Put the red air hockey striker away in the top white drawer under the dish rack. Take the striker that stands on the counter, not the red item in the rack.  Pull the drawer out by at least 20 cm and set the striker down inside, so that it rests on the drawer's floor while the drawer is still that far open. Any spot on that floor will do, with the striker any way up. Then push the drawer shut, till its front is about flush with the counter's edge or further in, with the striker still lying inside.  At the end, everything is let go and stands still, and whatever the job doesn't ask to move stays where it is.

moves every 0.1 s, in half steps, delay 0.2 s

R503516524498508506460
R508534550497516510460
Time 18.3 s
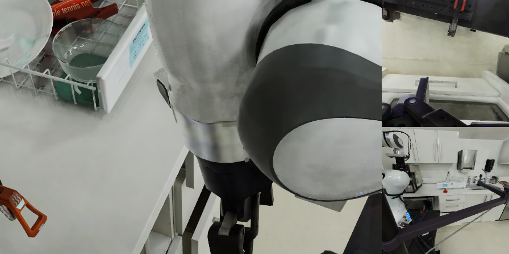C550 R518636328519598491470497405089e621555307

R515562590495528517460
R523582619495536524467
R531598642495542530477
R537604652494544534487
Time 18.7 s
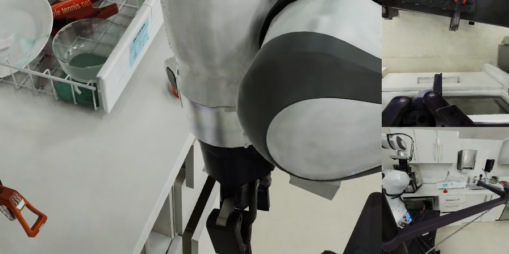C550 R518641335514598487462494408060e621555307

R539606653496546534500
R539606653496546534500
R537608652495546532500
R532610653495546532500
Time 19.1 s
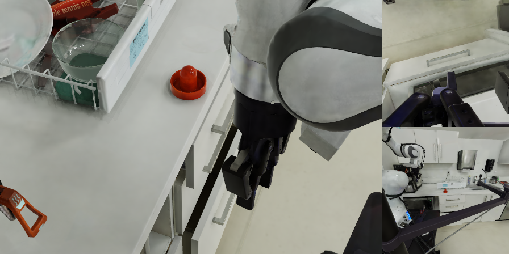C550 R521654355497598482445484418042e622556306

R528612654493548531500
R525614657491548531500
R526616660492548529500
R525618666492546527500
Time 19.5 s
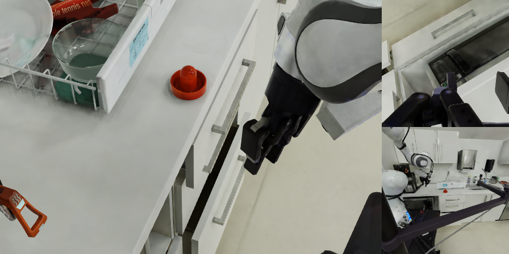C550 R526670380472595484429468437042e615553314

R522616673493546525500
R523614678496544522500
R518588645501530511500e303522603
R516592651501530511500e286548604
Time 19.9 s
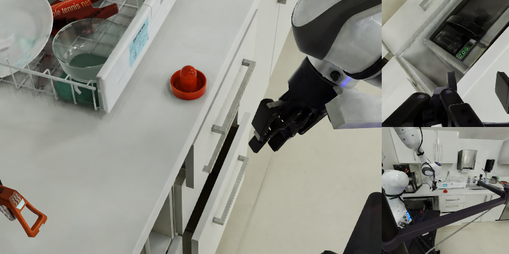C550 R530686400451586487423450460042e600551331

R514596658497534516500
R518608672496538522500
R530622682495542524500
R532630684495542526500
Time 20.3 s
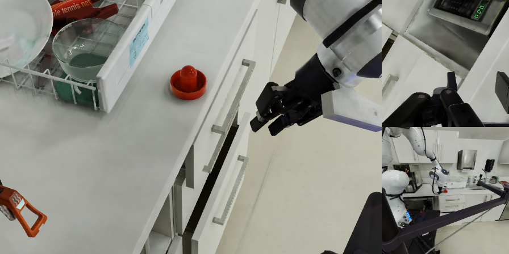C550 R532697420440580497422441477042e575556346

R528634681492542527500
R523634678492542527500
R519630676494542529500
R517618663492540529500
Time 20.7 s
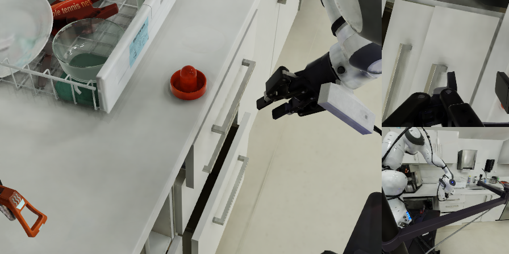C550 R538712445430571510428430498042e559573366

R512606651492538529500
R507584625491532522500
R503566603494526519500
R497540568496516513500
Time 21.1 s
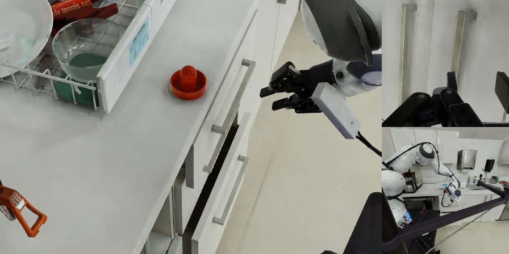C550 R541727464426563522438422512042e557592382

R494518542497510510500
R493504525498504508500
R493496517498504506500
R494496513498502506500
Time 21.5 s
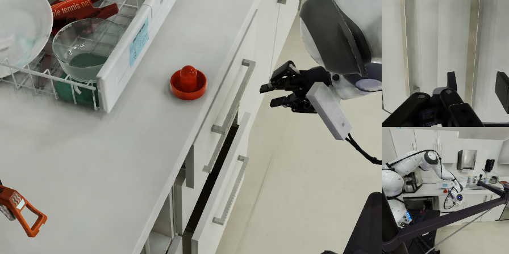C550 R543736475424559529444419519042e559603389

R497498510
R498500506
hold
hold
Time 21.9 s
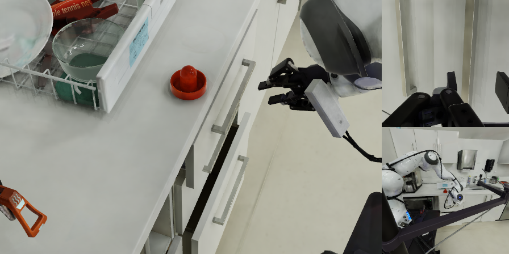C550 R542735476424558529446418520043e559604389

hold
hold
hold
R474514509
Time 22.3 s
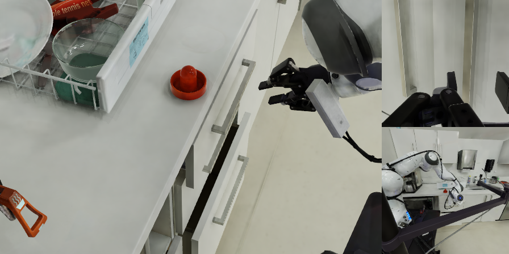C550 R542735477423557529447418520043e560605390

R453528518
R441540522
R441550522
R452550523500502494500
R458546521500502492500
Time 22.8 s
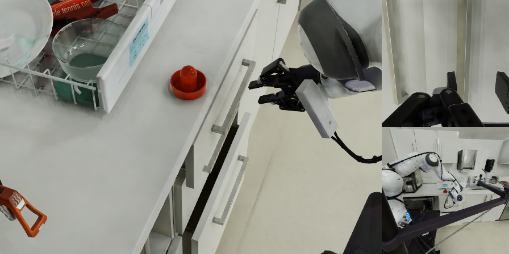C550 R535737479421555529449416520043e559608390

R465542521500502492500
R469538520500502492500
R481528515500502494500
R491520510500502494500
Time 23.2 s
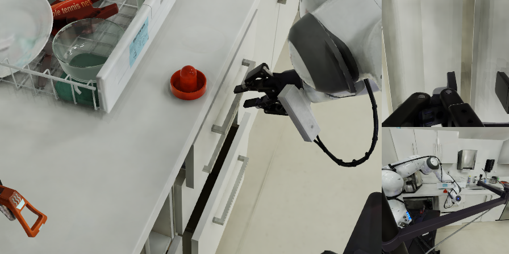C550 R528743481421555529449416520043e557613391

R500514506500500494500
R505508506500502492500
R505506506500502492500
R505506504500502494500
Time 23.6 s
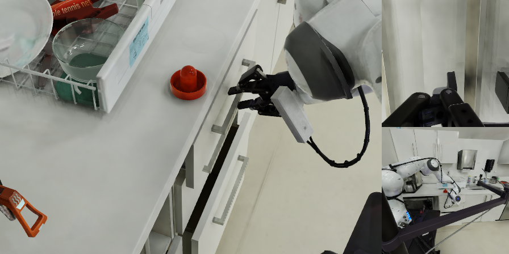C550 R526745482421555529449416520043e556616391

R502504501
R501504498
hold
hold
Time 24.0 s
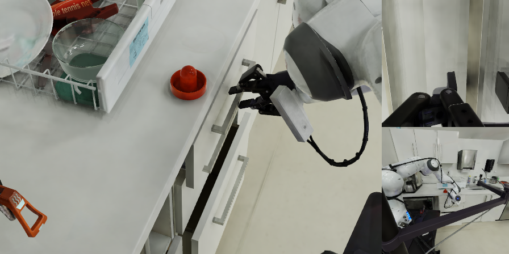C550 R526745483423556529448417521043e556616391

R502500499501500498460
R502500499501500498460
R504500499500500500461
R502498499500498500471
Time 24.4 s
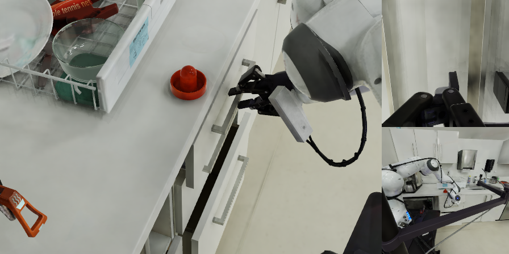C550 R526746483423557529447418521034e555616391

R502498499500498500482
R502498499500498500484
R519498493500500500484
R533498487500500500484
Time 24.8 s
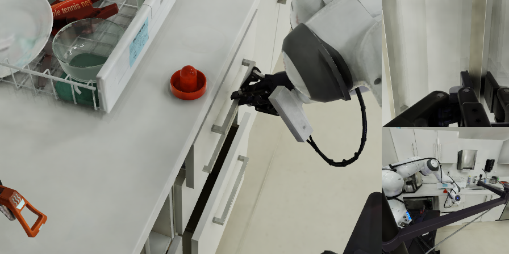C550 R526746483424557529447418521017e555616391

R566498473
R596498463
R629498450
R652498442
R667498436
R671498435
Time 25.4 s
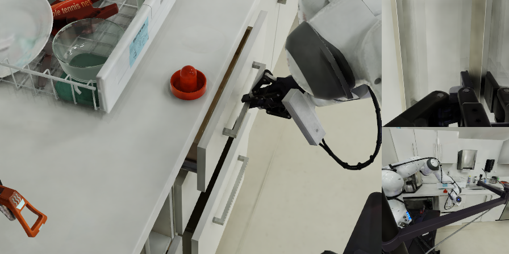C550 R534746480423557529447418521017e557615391

R669498437
R664498437
R652498444
R640498447e577482516
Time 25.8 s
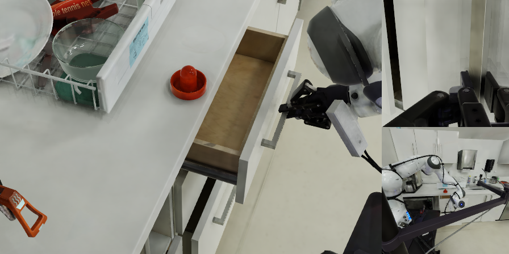C550 R555746472422557528447418521017e564613394

R617498457e567484513
R596498465
R562498479
R537498488
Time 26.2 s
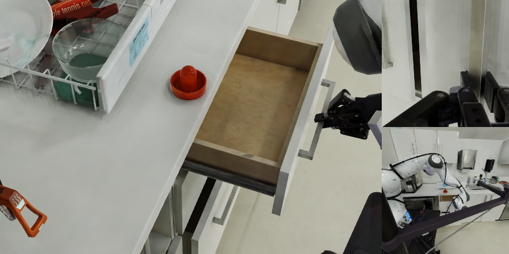C550 R573746465423557528447418521017e572612396

R520498495
R511498497
R511498497
R511498497
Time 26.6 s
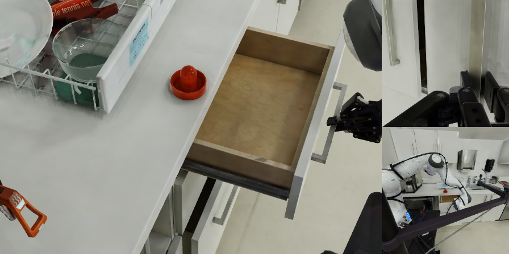C550 R578746463423557528447418521017e576611397

R511498497
R511498499
R509498498
R504498499
hold
R499498502
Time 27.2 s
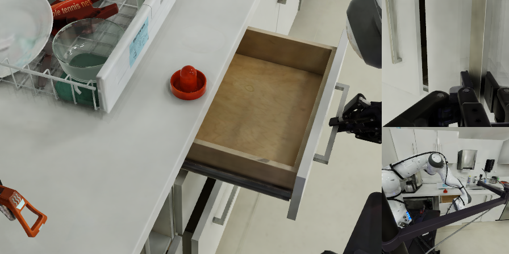C550 R580746462424557529447418521017e576611397

R497498503
R497498503
R497498503
R497498503
R497498503
R497498503
R497498503
R506490500499498502540
R516482494499498502540
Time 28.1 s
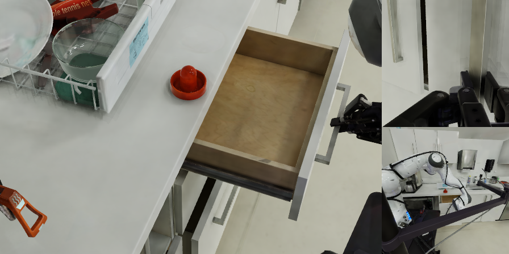C550 R580746462424558530446418521017e577610397

R530460490499498502540
R535444481499498502533
R519422476498498501523
R500406473496498499514
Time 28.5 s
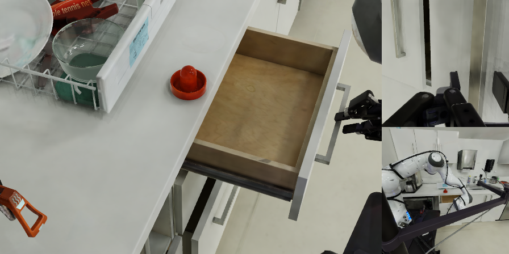C550 R584744463425559530445419521042e578608396

R473378471490498491500
R454358472487498482500
R427340472481498472500
R406326473480500467500
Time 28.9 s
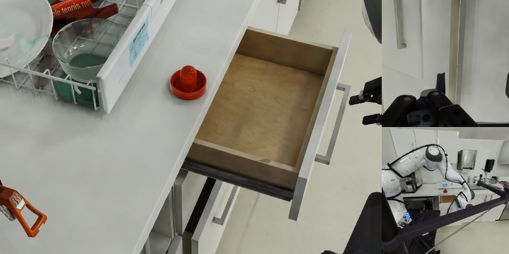C550 R590732462428562530441422521061e577598392

R371342471479502465500e433340345
R346362470481502465500e447362345
R324402469481502465500
R313434470481502465500
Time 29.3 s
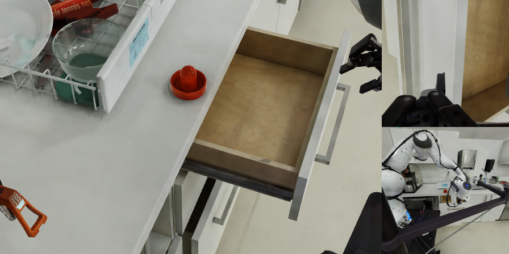C550 R579710463442578524426437526061e566579376

R312460472479502465500
R317474478478502462500
R321480485479502458500
R325480499481502457500
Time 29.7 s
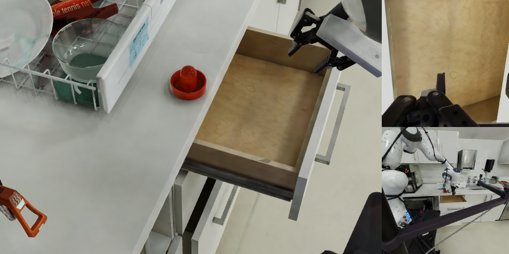C550 R552697462458589518416455530061e558568359

R327484506482502455500e393560467
R330490511480502453500e387580480
R344498507480502455500
R360502507481504457500
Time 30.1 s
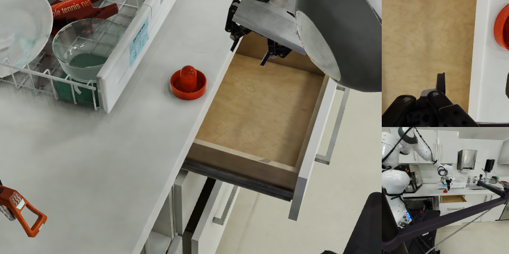C550 R525691461475596511410473533061e547570352

R393508504482504461500
R418512501485502466500
R452516499487502473500
R477516493489502480500
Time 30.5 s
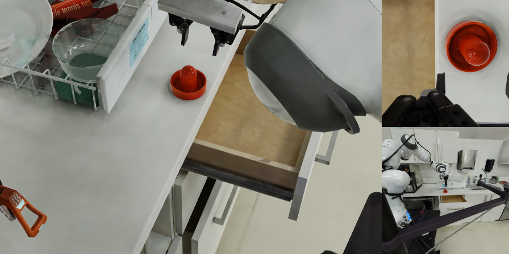C550 R505688462489599506407488535061e537578350

R493518490489502486500
R498516485491502489500
R499514481490500491500
R496514478490500491500
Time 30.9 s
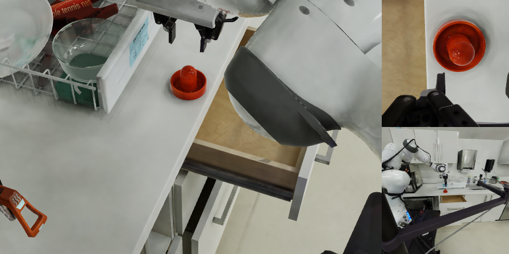C550 R500688464496600505407495535061e533584352

R494514477490500491500
R495514482493500494500
R498510487495500494500
R500504492
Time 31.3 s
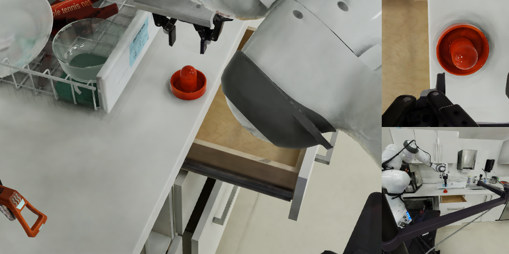C550 R500689463499600501407498536061e532585352

R501498496
R501496498
R501496498
hold
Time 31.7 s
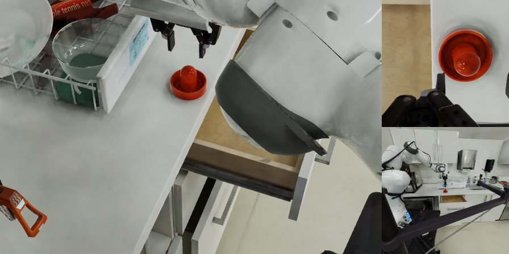C550 R499691462501600500407501536061e530587352

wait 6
R501528498
R502556499
R504576501
R504588507
R504584516
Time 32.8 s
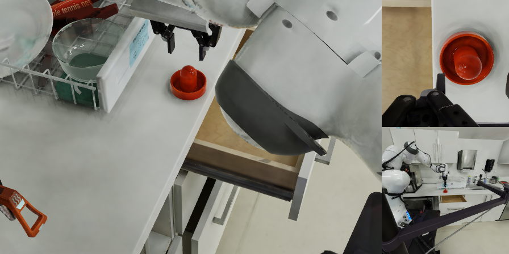C550 R499693461501600499407502535061e530588352

R503576518505500504500
R501564517505498504500
R499556516505498506500
R497540518505498506500
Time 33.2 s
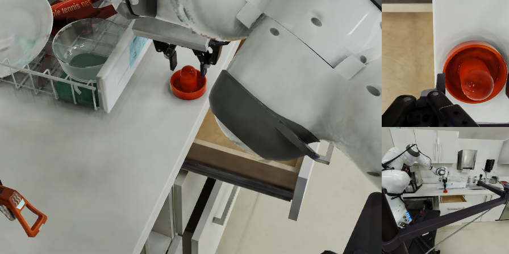C550 R500703460502600498407503537061e529592354

R499528518505498506500
R499518518505496504500
R497514518505496504500
R497514518505496506500
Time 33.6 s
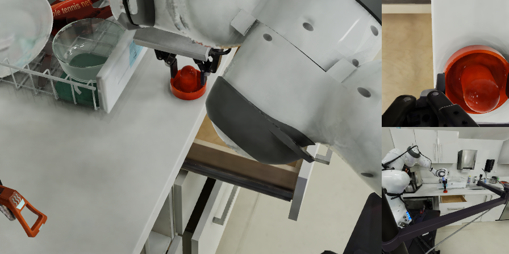C550 R500707460502600498407503537061e528594355

R497514518505498506500
R500514515
R501512511
R500508506
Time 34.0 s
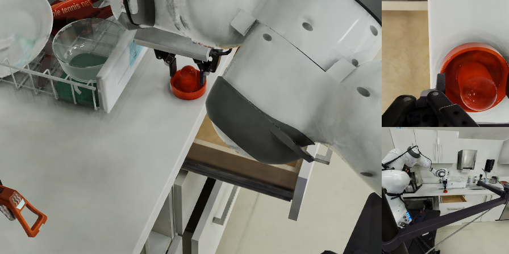C550 R500708461500600499407501536061e528594355

R498502501
R496498501
R496496501
R498496501
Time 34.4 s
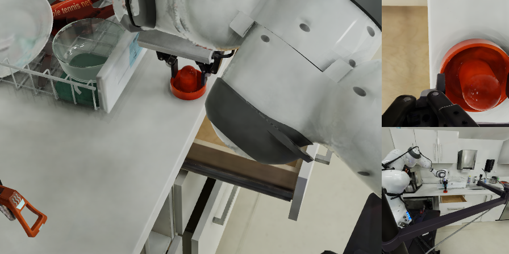C550 R500710462500600500407500536061e528595356

hold
hold
hold
hold
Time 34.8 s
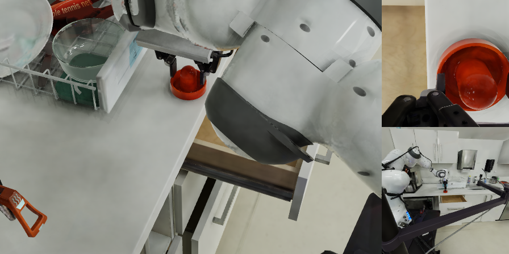C550 R500709462500600500407500536061e528595356

R502500499501500498460
R501498498501500498460
R501498498501500498460
R501498498501500498460
R501498498501500498464
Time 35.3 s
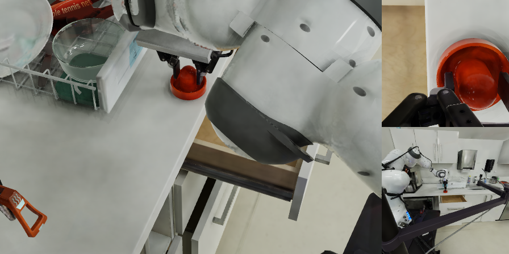C550 R500709462500600500407499536042e528595356

R502498499501500498468
R507478498501500498468
R513458498501500498468
R544432498
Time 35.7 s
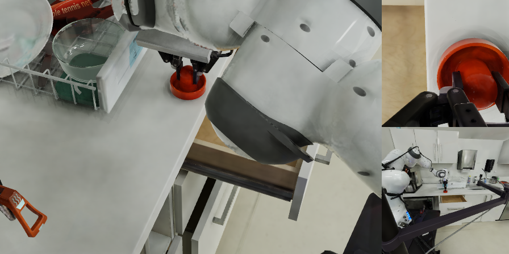C550 R500709462500600500407499535033e528595356

R574414495
R618428487
R650448479493500504490
R666484474490498505490
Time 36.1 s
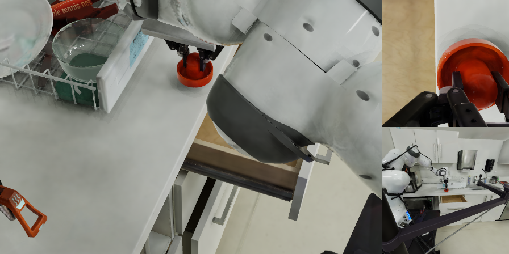C550 R505702466502600504407500536033e529592355

R670510473493498504490
R645556476494496505490e550462529
R619592478498496506490e538488540
R568628480498496506490
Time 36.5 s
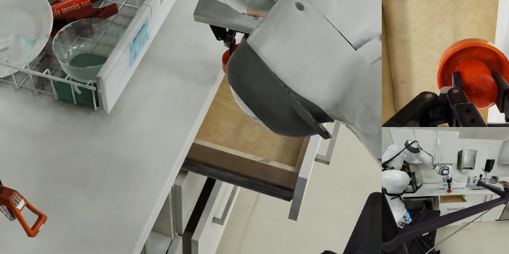C550 R529699466502600501407502537033e534586356

R534650483500498506490
R509660490
R503664497
R501648504
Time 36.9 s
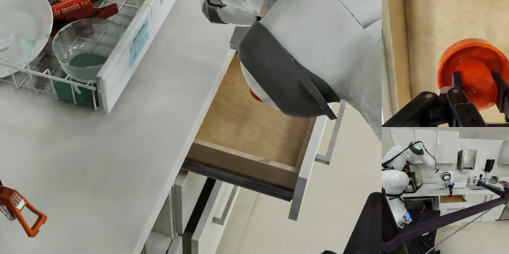C550 R541717464500600499407501537033e537589363

R500628513
R499594518e505562541
R498566520e509546534
R496546520
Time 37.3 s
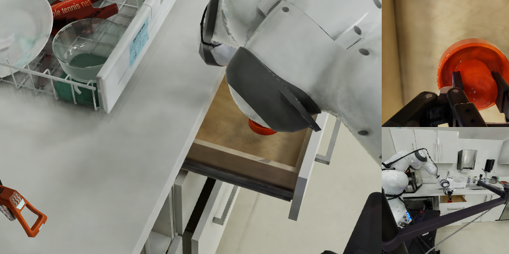C550 R542738461501600499407502537033e534600369

R495536517
R496534513
R497536512
R499530510
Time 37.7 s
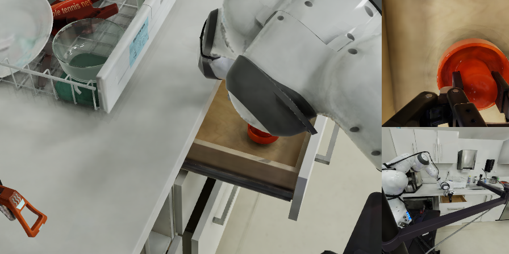C550 R542746462501600499407502536033e535606373

R500520508
R500512508
R500506508
R498504508
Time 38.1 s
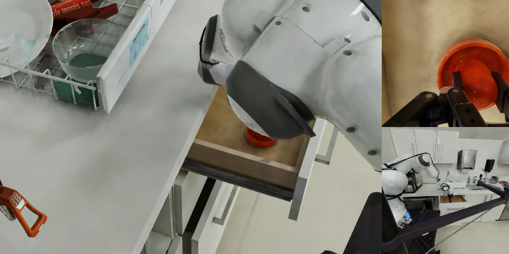C550 R542749463501600499407502536033e535608374

R500504508
R500504506
R501504504
hold
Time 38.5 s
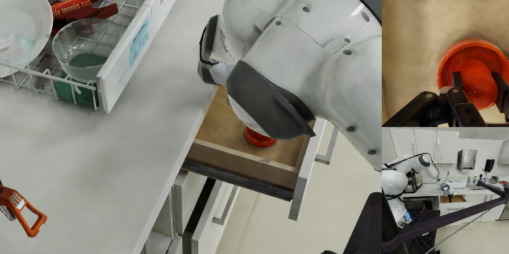C550 R541750463501600500407501536033e535609374

hold
hold
hold
hold
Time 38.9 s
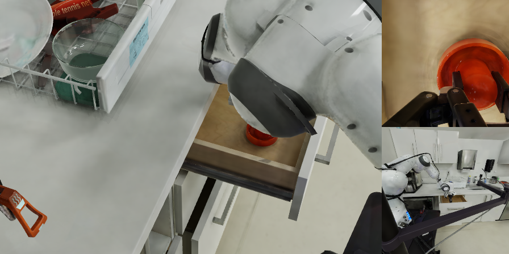C550 R542750464500600500407500536032e535609375

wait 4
R499502496498500499520
R499502496498500499520
R499500496498500499520
R502498499500500500512
R505474504
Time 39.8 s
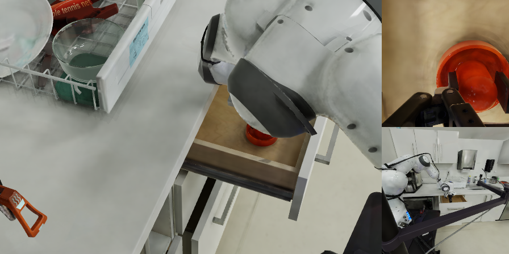C550 R541750463500600500407500536045e535609375

R505452506
R505414504
R506378500501500504500
R512344487506500523500
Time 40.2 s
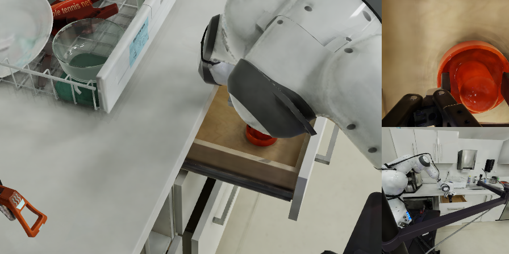C550 R542749464500600501407500536052e536608374

R522322473509498540500
R552320459513498556500
R579326452517500563500
R611366441518500568500
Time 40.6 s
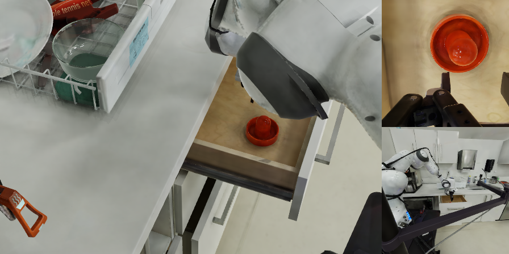C550 R543732469491599507407489535052e540596372

R630402432520498568500e688370492
R638440426522496569500e676410504
R642462429522496567500
R631496438524496567500
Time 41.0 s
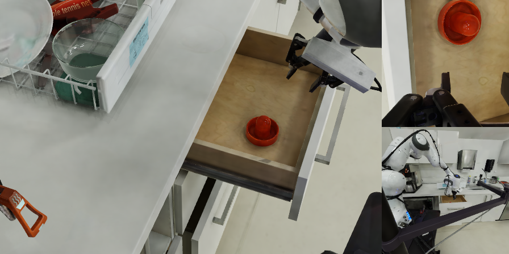C550 R558717466465592515414462534052e558578372

R618526445525498566500
R585558458522498559500
R563586469521498550500
R532590482514498539500
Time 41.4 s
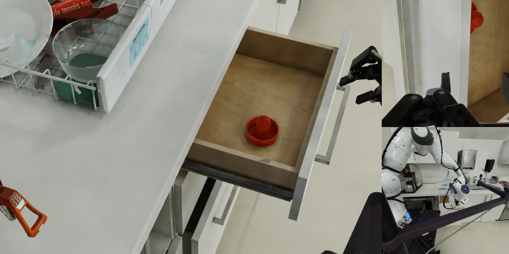C550 R583715457434570526435429526052e582577379

R514584496510496530500
R499556504505494518500
R493530508503496511500
R493506510501496504500
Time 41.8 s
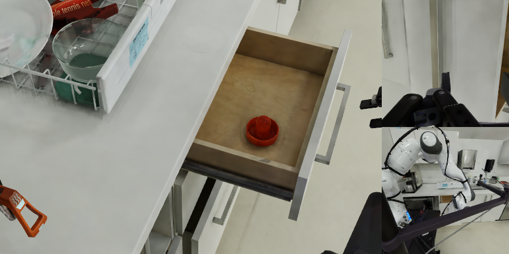C550 R591727452421553532451415520052e594589389

R493494508
R497490503
R498492499
R497494495
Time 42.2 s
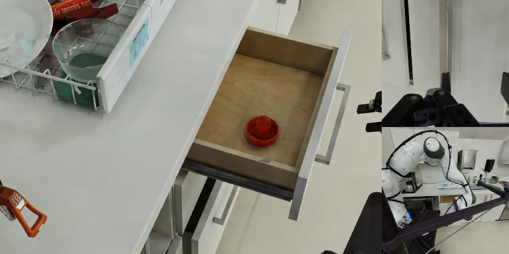C550 R590730454420551531452414517052e595594392

R500494494
R500496494
R502496494
R500498494
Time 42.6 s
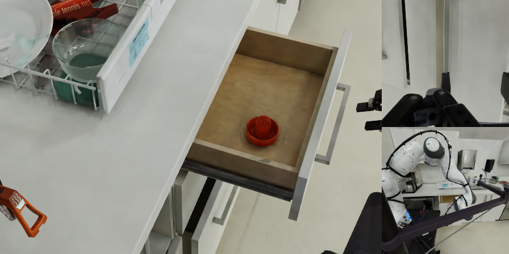C550 R590730454419550531453413517052e595594392

R500498494
R498500493
R497500495
R497498497
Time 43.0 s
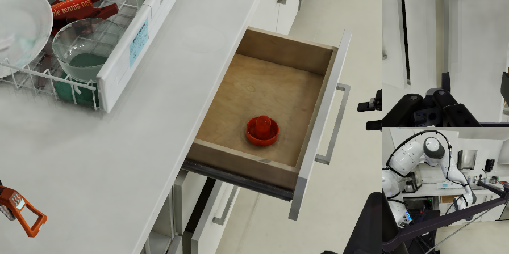C550 R590729454419550531453413517052e595594392

hold
hold
hold
hold
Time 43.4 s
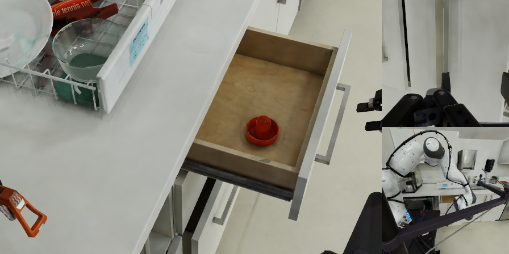C550 R590730454419550530453414518052e595594392

R489508503500500500460
R476516510500500500460
R455532518500500500460
R438550526500502500462
R434558533500504500472
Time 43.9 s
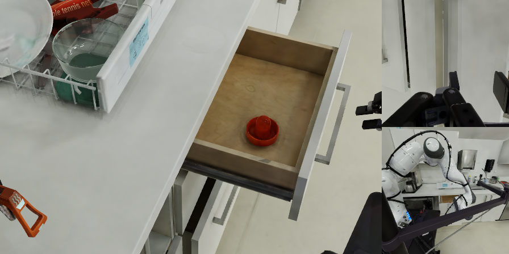C550 R588730453419550530453413518034e594594392

R437564536501504498482
R443556539501502496492
R448546543
R445534546503504497500
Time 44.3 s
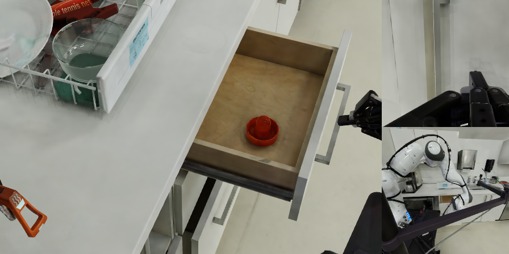C550 R578734455418549529455413518000e591596393

R438526549503504497500
R410522557
R382520568
R358520573
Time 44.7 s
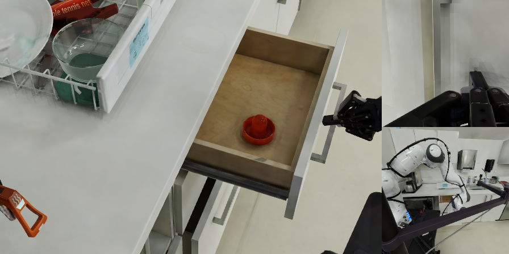C550 R572736457418550529454413518000e588598394

R344518577
R340518578
R342518577
R347518576
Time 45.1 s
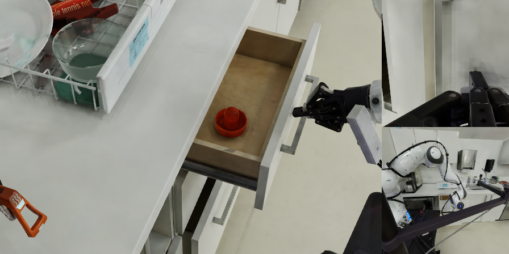C550 R557736464419550529453413517000e582599393

R349518575
R363520568
R373520565
R396520555
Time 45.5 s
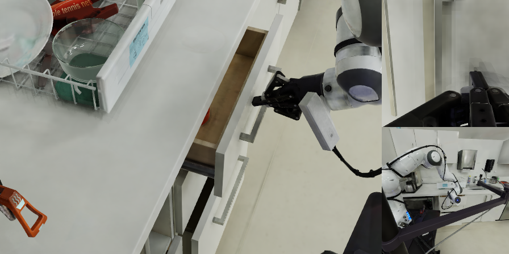C550 R533736473419551529452414517000e572602393

R417520549
R435520544499506502500
R445522538499506502500
R461522532500506500500
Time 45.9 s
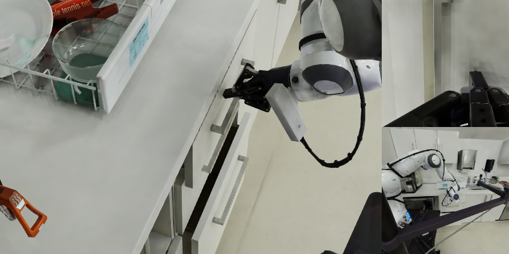C550 R520736478418550528452414517000e566605392

R473522530502506501500
R492520521502508501500
R506518514502508501500
R526510505500506500500
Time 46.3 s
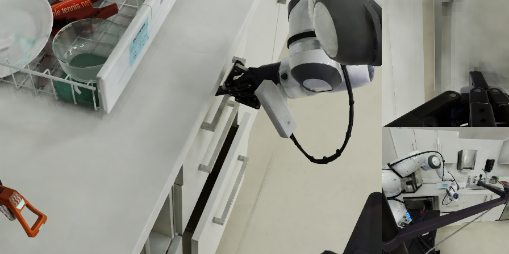C550 R515736480418550528453414517000e565607392

R544504498500506500500
R552500492
R552494486
R534492485
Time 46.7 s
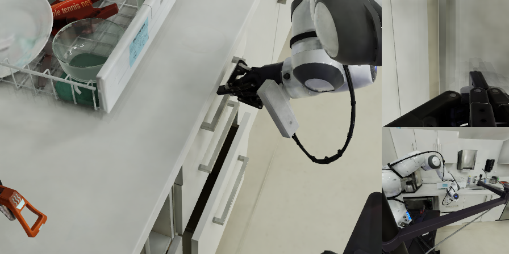C550 R518737481419551529452414518000e565607393

R518492487
R506494487
R501496488
R499498489
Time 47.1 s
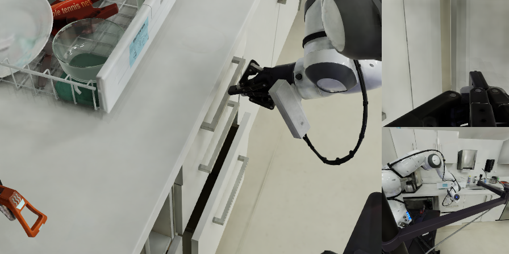C550 R523736480420551531453414520000e567605393

R500500492
R499500496
hold
hold
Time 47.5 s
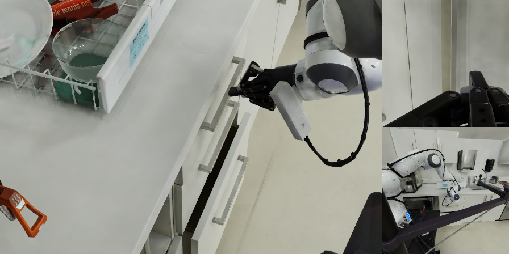C550 R523736479419551530453414519000e567605393

hold
hold
hold
hold
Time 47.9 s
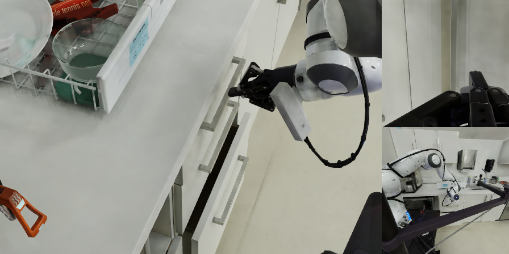C550 R523736478419550530453414518000e568604393

hold
R521494494500500500540
R539486486500500500540
R558478479500500500540
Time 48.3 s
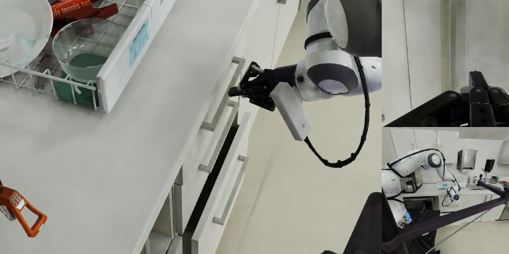C550 R523736478419550530453413518002e568604393

R570470473500500500540
R566470473500500500540
R555472475500498500540
R533482478500498500540
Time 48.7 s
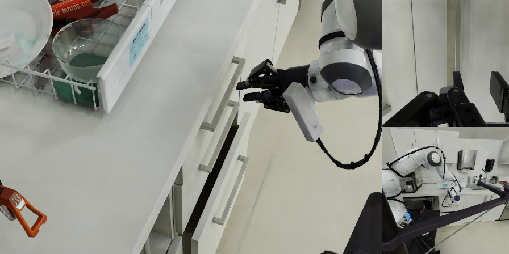C550 R530734477419550531454413518037e571601392

R515490484499498498538
R505496489499498498528
R500498494499496498519
R499500496499496498509
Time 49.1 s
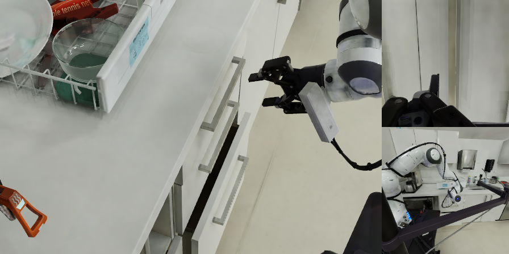C550 R536731475419549532454413518075e574598392

hold
hold
hold
hold
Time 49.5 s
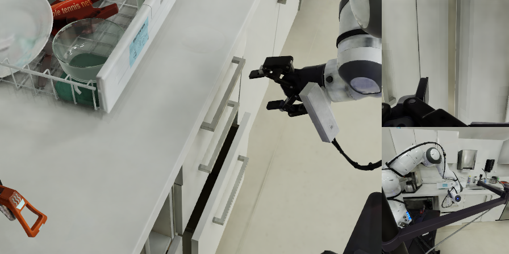C550 R536731474419549531454413518089e574597392

hold
hold
hold
hold
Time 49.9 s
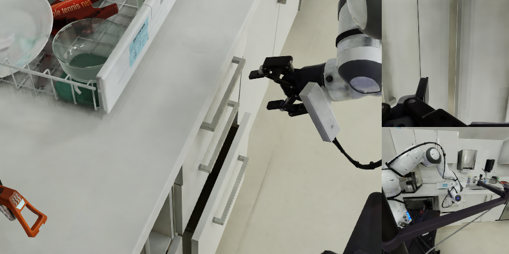C550 R536731474419550531453413517089e573597391

hold
hold
hold
hold
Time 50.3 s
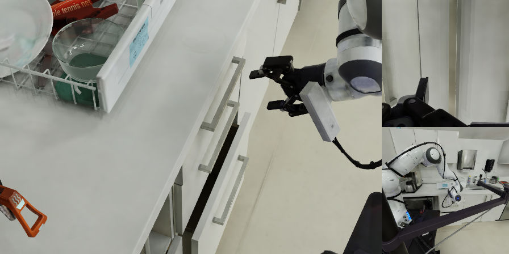C550 R536731474419550530453413518089e573597391

hold
hold
hold
hold
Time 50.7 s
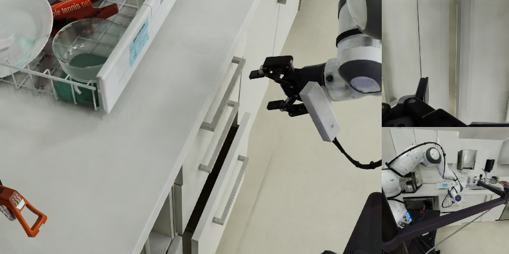C550 R536731474419550530453413518089e573597391

hold
hold
hold
hold
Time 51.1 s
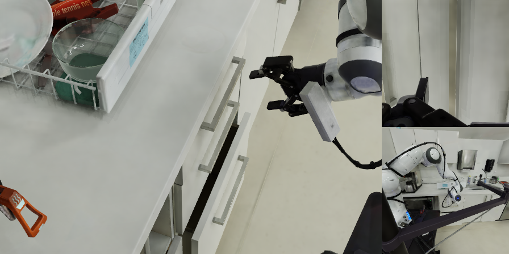C550 R536731474419550530453413518089e573597391

done
